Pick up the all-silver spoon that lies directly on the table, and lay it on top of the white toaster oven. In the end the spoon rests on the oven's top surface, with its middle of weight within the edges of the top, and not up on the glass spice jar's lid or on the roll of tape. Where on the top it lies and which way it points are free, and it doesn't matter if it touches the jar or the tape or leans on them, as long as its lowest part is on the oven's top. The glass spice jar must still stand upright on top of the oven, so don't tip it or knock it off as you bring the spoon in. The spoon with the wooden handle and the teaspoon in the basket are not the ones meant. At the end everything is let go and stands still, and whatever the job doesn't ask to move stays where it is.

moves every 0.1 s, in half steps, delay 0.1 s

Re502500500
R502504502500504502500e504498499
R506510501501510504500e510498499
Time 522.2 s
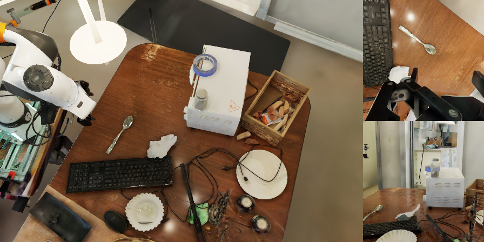C564 R420726375507595529489471595084e304627382

R510518503499518506500e518496497
R515526504499524508500e526494496
R521532507499530510500e532492495
R525540508497536510500e540490494
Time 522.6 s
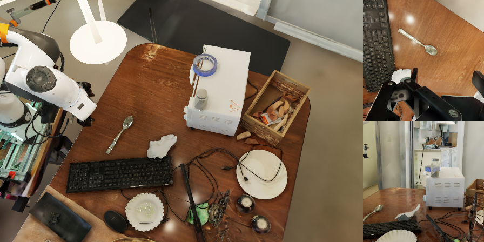C564 R421728375505596529499471596084e306626382

R530546510498542512500e546490493
R532552512498546514500e552490495
R532556512496550515500e558490496
R534560511496556515500e562492495
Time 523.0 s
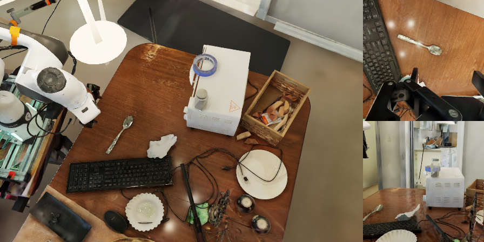C564 R424735376504596527521473594084e313625381

R532564514496560517500e564492497
R530568514496562517500e568494498
R530572514494564517500e573496500
R528574514494566517500e575498503
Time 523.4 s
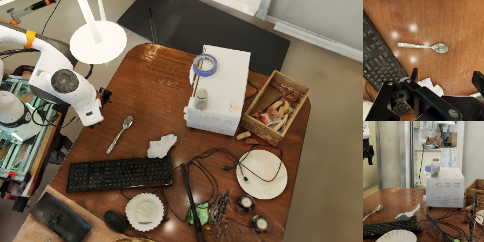C564 R427744378503597523550478584084e321624381

R526578514494568517500e578500505
R524580515492570515500e578502507
R522580515492572515500e580504509
R520580515492572513500e578506511
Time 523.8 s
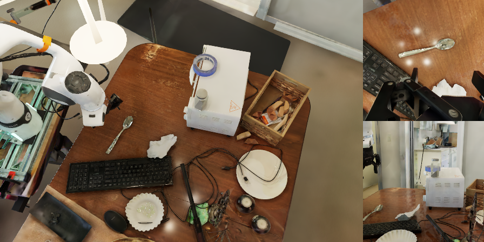C564 R430755380501598519577487562084e332624381

R516580516492572513500e579510513
R514580514492572511500e577512515
R512580512491572509500e575514517
R508578513491570509500e574516520
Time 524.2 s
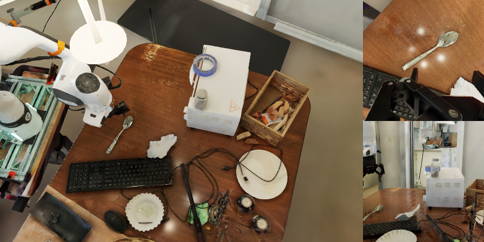C564 R432767382500599514595495532084e342625383

R506576513491568507500e572518520
R504572512491566507500e568520522
R501570510491564505500e564520523
R499566510490560503500e560522524
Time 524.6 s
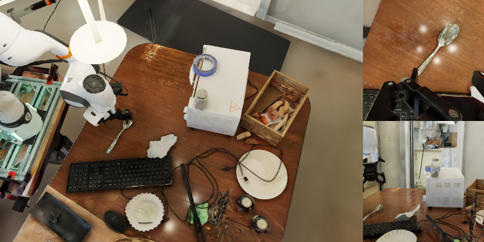C564 R431777384499600509600501500084e352628386

R499562508490558501500e556522524
R497556505492554501500e550522523
R496552503492550499500e546520522
R496546501492546499500e539520521
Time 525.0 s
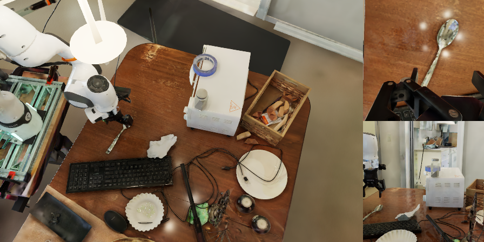C564 R430786385499600504596502474084e359631389

R496540501494540499500e535518519
R498534500494536499500e529516518
R498528500495530497500e524514515
R500520500495524497500e518510514
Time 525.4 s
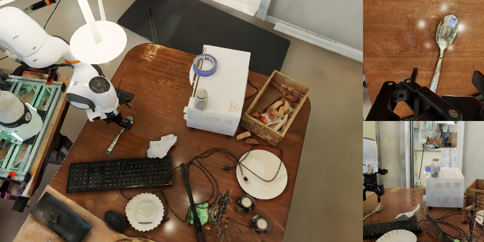C564 R429791385499600501590502457084e364633391

R500514500497518496500e512508510
R502508500498512498500e507504507
R502502500500508498500
R504500497500506498500
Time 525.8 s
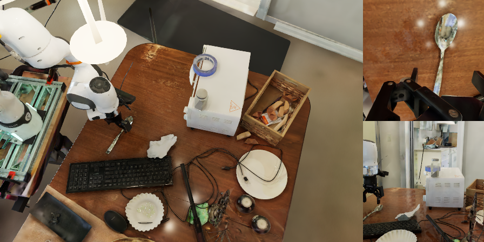C564 R429793386499600500588501453084e366634392

R504500497
R504500499
hold
hold
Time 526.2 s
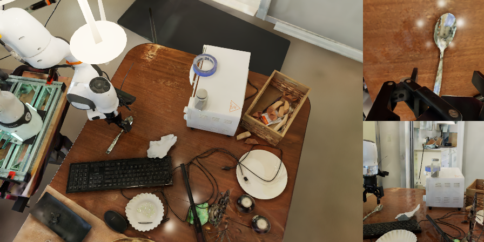C564 R429793385499600500587501451084e366634392

hold
hold
hold
hold
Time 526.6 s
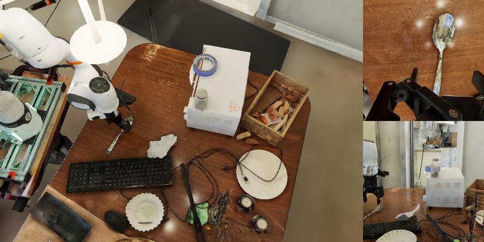C564 R430793385500600500587500451084e366634393

hold
hold
R497510494500500500464
R497520490500500500464
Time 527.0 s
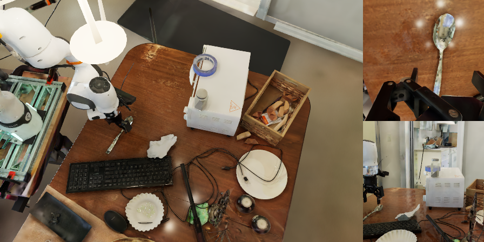C564 R430793385500600500587500450082e367634393

R494538487500500500467
R494550485500498500476
R494544489500496500485
R497542490500496500494
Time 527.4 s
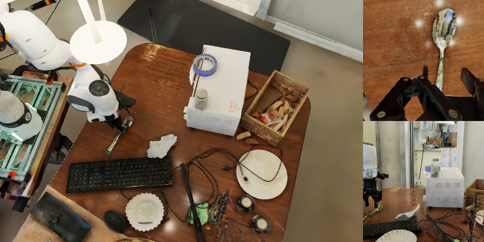C564 R428799384500600499585499448048e370637393

R503538495
R506532497502494500500
R510526499504494501500
R512524498504494501500
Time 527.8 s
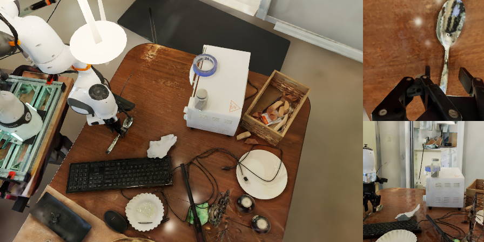C564 R427803383500600499585499448048e375640393

R514522500504494499500
R514522500502494500500
R512518502502494500500
R513516504502494500500
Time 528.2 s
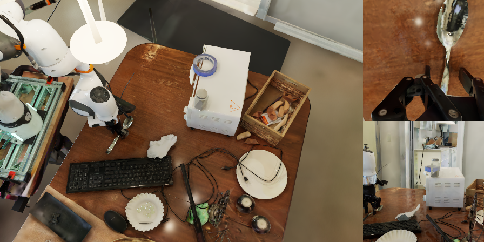C564 R427806382500600499585499448048e377642393

R513514504504494499500
R513512504504494499500
R512510502
R512506502502496500460
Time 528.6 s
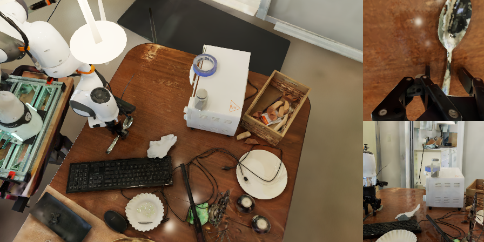C564 R427808382500600499586499448048e378643393

R512504502502496500460
R500500500500500500500
R500500500500500500510
R500502500500500500518
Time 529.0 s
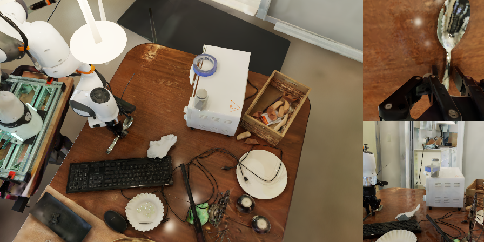C564 R427807382500600499586499448020e378642393

R498496500500500500525
R498496500500500500517
R498496502500500500509
R498496502
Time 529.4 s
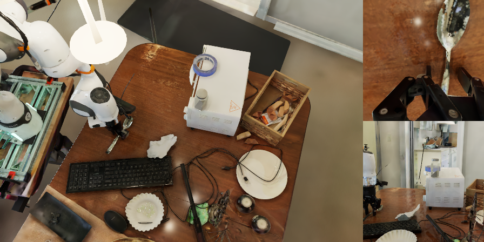C564 R427807382500600498585499448046e378642393

R499496504
R498496502
R500496502500500500495
R504494499500500500495
R504494499500500500460
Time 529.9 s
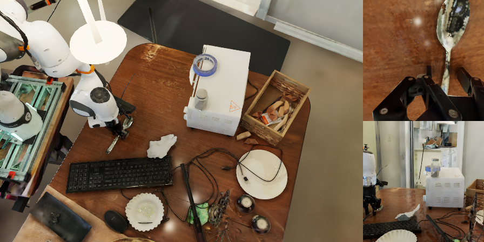C564 R427807382500600498585499448040e378642393

R504496499502500500460
R502496502502500500463
R502496502502500500472
R502496502502500500481
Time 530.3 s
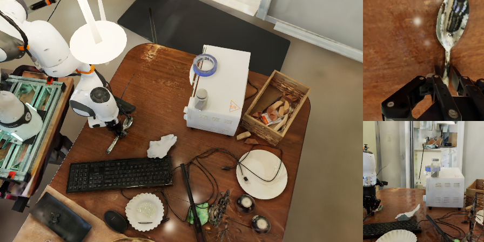C564 R427807382501600498585499448010e378642393

R502496502502500500490
R502496502502500500490
R502496502502498500490
R502496502
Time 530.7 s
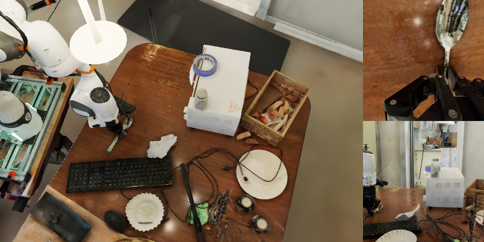C564 R427807382501600498585499448010e378642393

R502496502
hold
hold
hold
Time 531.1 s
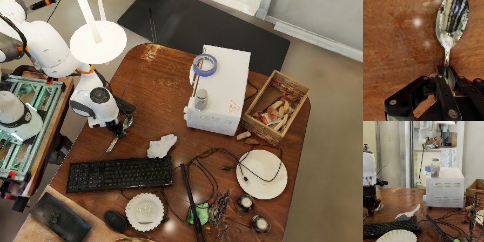C564 R428806382501600499585499447010e378642392

hold
hold
hold
hold
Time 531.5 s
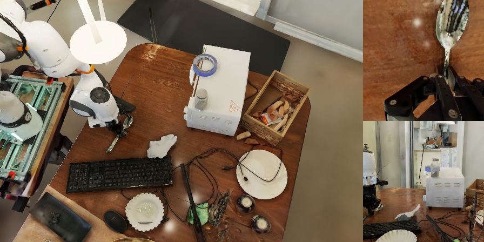C564 R428806382501600499586498448010e378642392

hold
R498490500
R500478500
R502450502
R506426501
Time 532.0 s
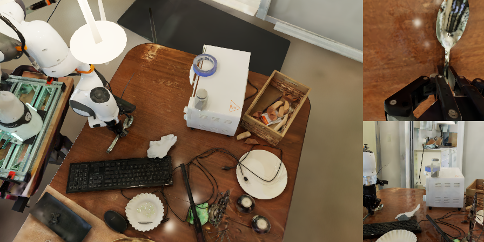C564 R428804382501600499586499449010e375640392

R518392510497498496491
R525368519497498492491
R536358527496498488491
R543356534496496486491
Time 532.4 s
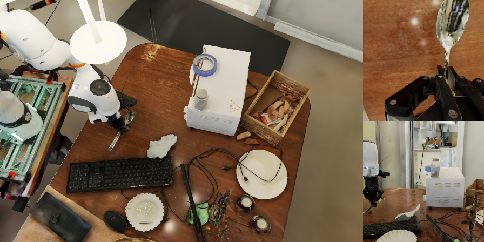C564 R434788382504600497588495453010e364633392

R554364535496496486491
R562370535496496486491
R578378535496498486491
R592384533496498486491
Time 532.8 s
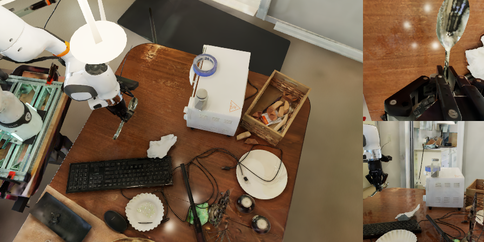C564 R443768387512599496590488458010e350627387

R602392534494496487491
R608400537492496487491
R615408540492496487491
R622412545492496487491
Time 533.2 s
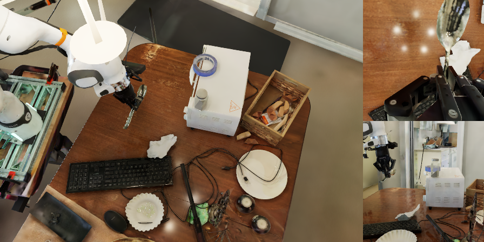C564 R457751392520598495590480462010e345626386

R626418546492496487491
R632426546490494487491
R625444542490496489491
R619458539491496491491
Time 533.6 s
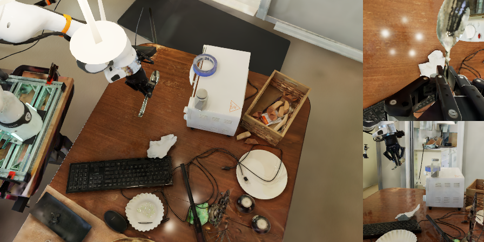C564 R473737397528596494590472466010e348627388

R611468538491494493491
R583484530493496495491
R584484534493496495491
R586482538495496495491
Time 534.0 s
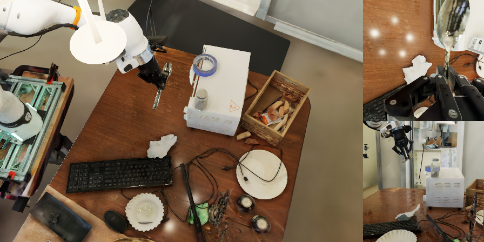C564 R485731400533594492589467469010e354629392

R597476542495494495491
R578484537497496496491
R585486540497496496491
R589488544497496494491
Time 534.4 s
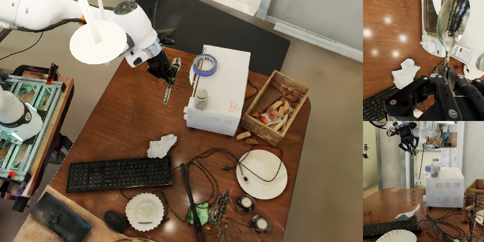C564 R494726403536593490589463472010e359631395

R602484548497494492491
R583492541499496496491
R587496542499496496491
R593496543497494494491
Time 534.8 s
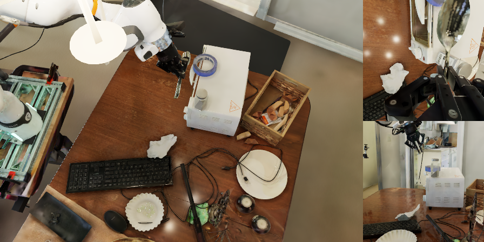C564 R504722407540591490588459475010e365634398

R606492547497494492491
R585500542499496496491
R589504546499496496491
R596506547499494494490
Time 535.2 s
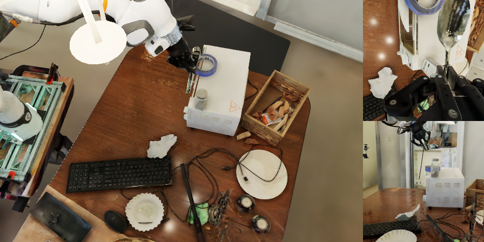C564 R515719410543590490587456478010e371639401

R608504551499492492490
R588510546499494494490
R588516546499496496490
R584520546499496496490
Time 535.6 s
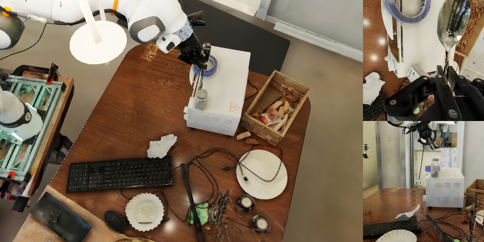C564 R525718413547588489586452481010e378645404

R584520546499494496490
R571520542501496496490
R565522541
R556524538
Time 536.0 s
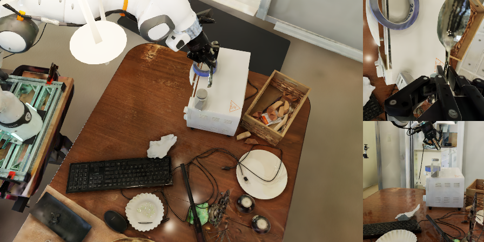C564 R533718416549587489585450483010e384651405

R550522539
R544522538
R540522539
R533522536
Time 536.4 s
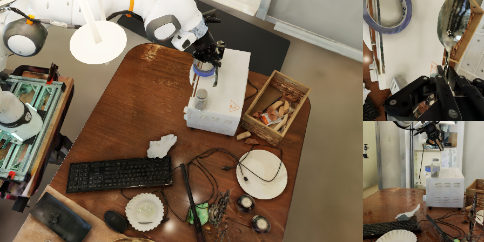C564 R538719417549586489585450482010e388655406

R531522536
R531524536
R531524536
R525524535
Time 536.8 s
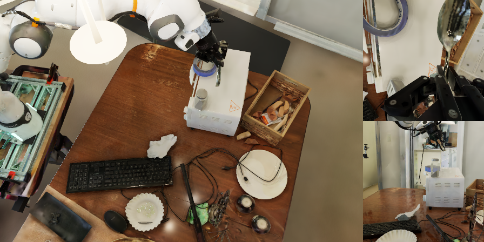C564 R540720418549586489585450482010e390658406

R521522533
R517520532
R515518532
R513518532
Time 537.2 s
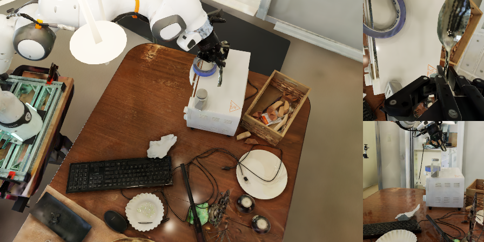C564 R542720418549586488585450482010e392660407

R511518533
R510516527
R509512519
R505504509
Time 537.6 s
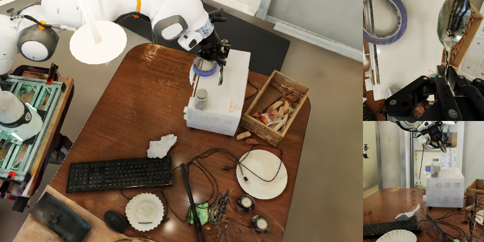C564 R543723421549587491585450483010e393662407

R503498504
R498494500
R497494496
R495498497
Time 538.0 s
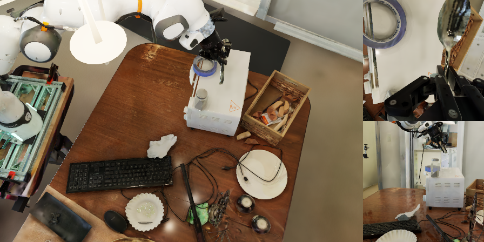C564 R544723422549587491585450483010e394664408

R495500497
R495500495
R495500497
R495500497
R496500499
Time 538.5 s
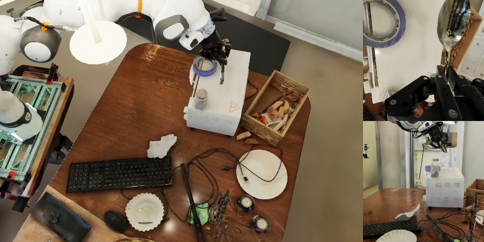C564 R544722422549587491585450483010e394664408

R496500501
R494500501
R496500501
R496502501
R496502499
R496502499
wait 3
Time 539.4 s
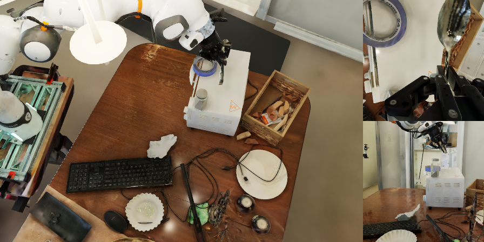C564 R543723422549587490585450483010e393664408

hold
hold
hold
hold
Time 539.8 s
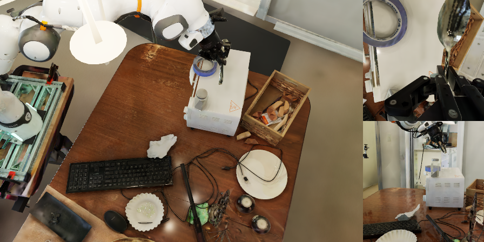C564 R543722422549587490585450483010e393663408

hold
R509512495
R517524489
R528550482
R537572476
R541594478
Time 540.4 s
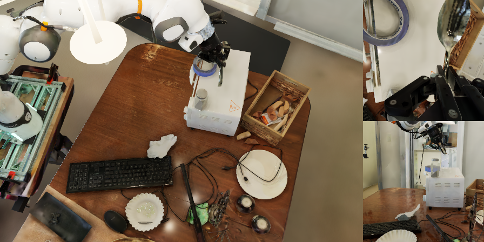C564 R543727420547588490586452482010e394665407

R542604484
R539594492
R534588499
R531580504
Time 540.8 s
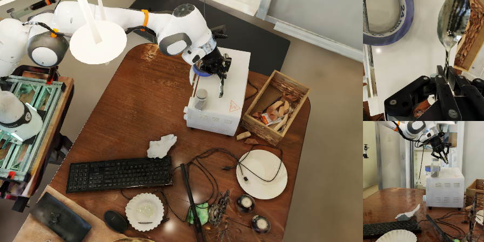C564 R545742417547588489586452483010e397671407

R529568506
R527558506
R525542504
R525530504
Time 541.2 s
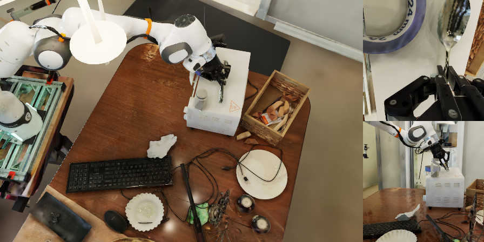C564 R546751417547588489586452483010e399675408

R523518505
R523512507
R523508507503500495520
R521506507503500495520
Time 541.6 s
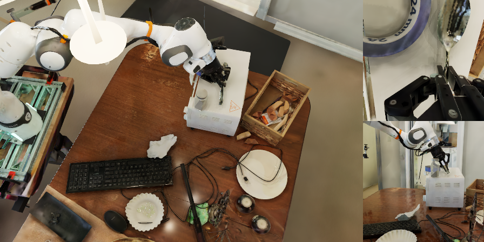C564 R546753417547588489586452484010e400676408

R523506507503500495520
R521506507503500495511
R521506505
R519502503
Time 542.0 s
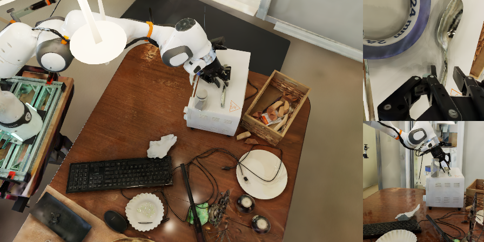C564 R547754417548587490586451483030e400677407

R515498504
R509494505
R503494504
R498496502
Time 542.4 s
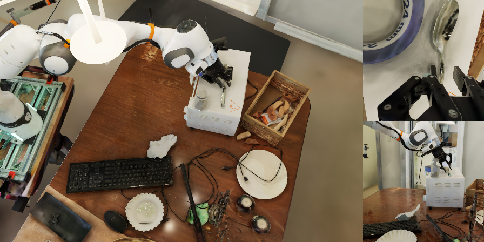C564 R549754417549587491585450483030e401679407

R496498501
R496500499
R490490499
R482478501
R470450504
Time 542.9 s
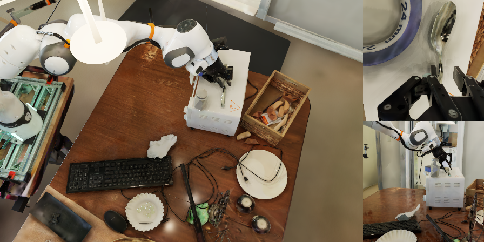C564 R549753418550586491585450483030e401678407

R456424506
R440394507498500502540
R424376503497500505540
R419376498497502507540
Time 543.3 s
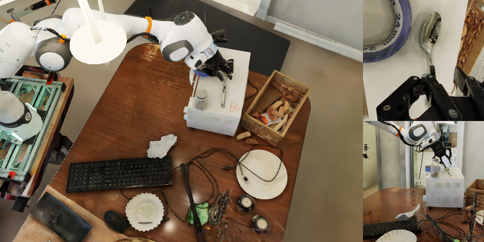C564 R548740421552585492583447483042e398672408

R416386494495502509540
R430430488495502509534
R443470484493502509526
R455500480493502509517
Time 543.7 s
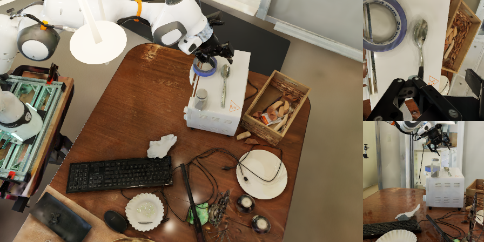C564 R543724422552585493583448482076e392662408

R463514479493502507509
R469512480493502507500
R471506484493502505500
R474502488495502505500
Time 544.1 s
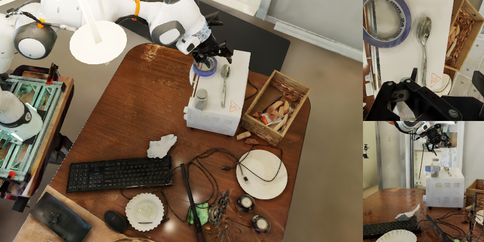C564 R541726421551586491584449483085e391660408

R477504491
R481506495
R489508495
R497506496
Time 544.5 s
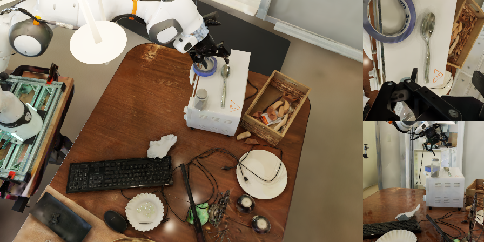C564 R538725420549587490585450483085e389657408

R502504500
R504502501
R506500501
R506500501
R506500501
R506500501
R506500501
R506500501
R506500501
R506500501
R506500501
R506500501
R504500501
R504502501
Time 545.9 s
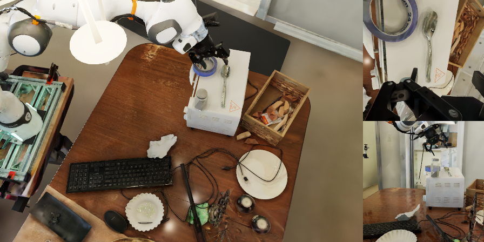C564 R538726420549587490585450483085e389657408

hold
hold
hold
hold
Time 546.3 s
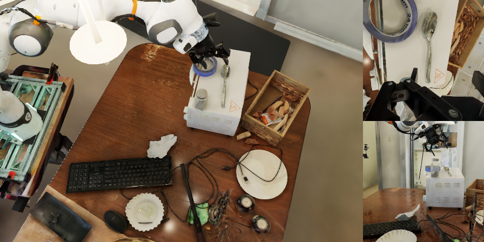C564 R538726420549587490585450483085e389658408

hold
hold
hold
hold
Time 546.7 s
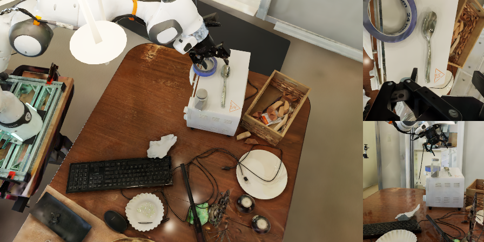C564 R538726420549587490585450483085e389658408

hold
hold
hold
hold
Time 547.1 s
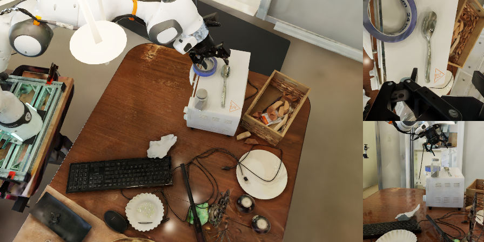C564 R538726420549587490585450483085e389658408

hold
hold
hold
hold
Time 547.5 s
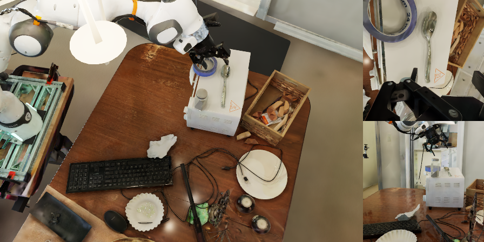C564 R538726420549587490585450483085e389658408

done
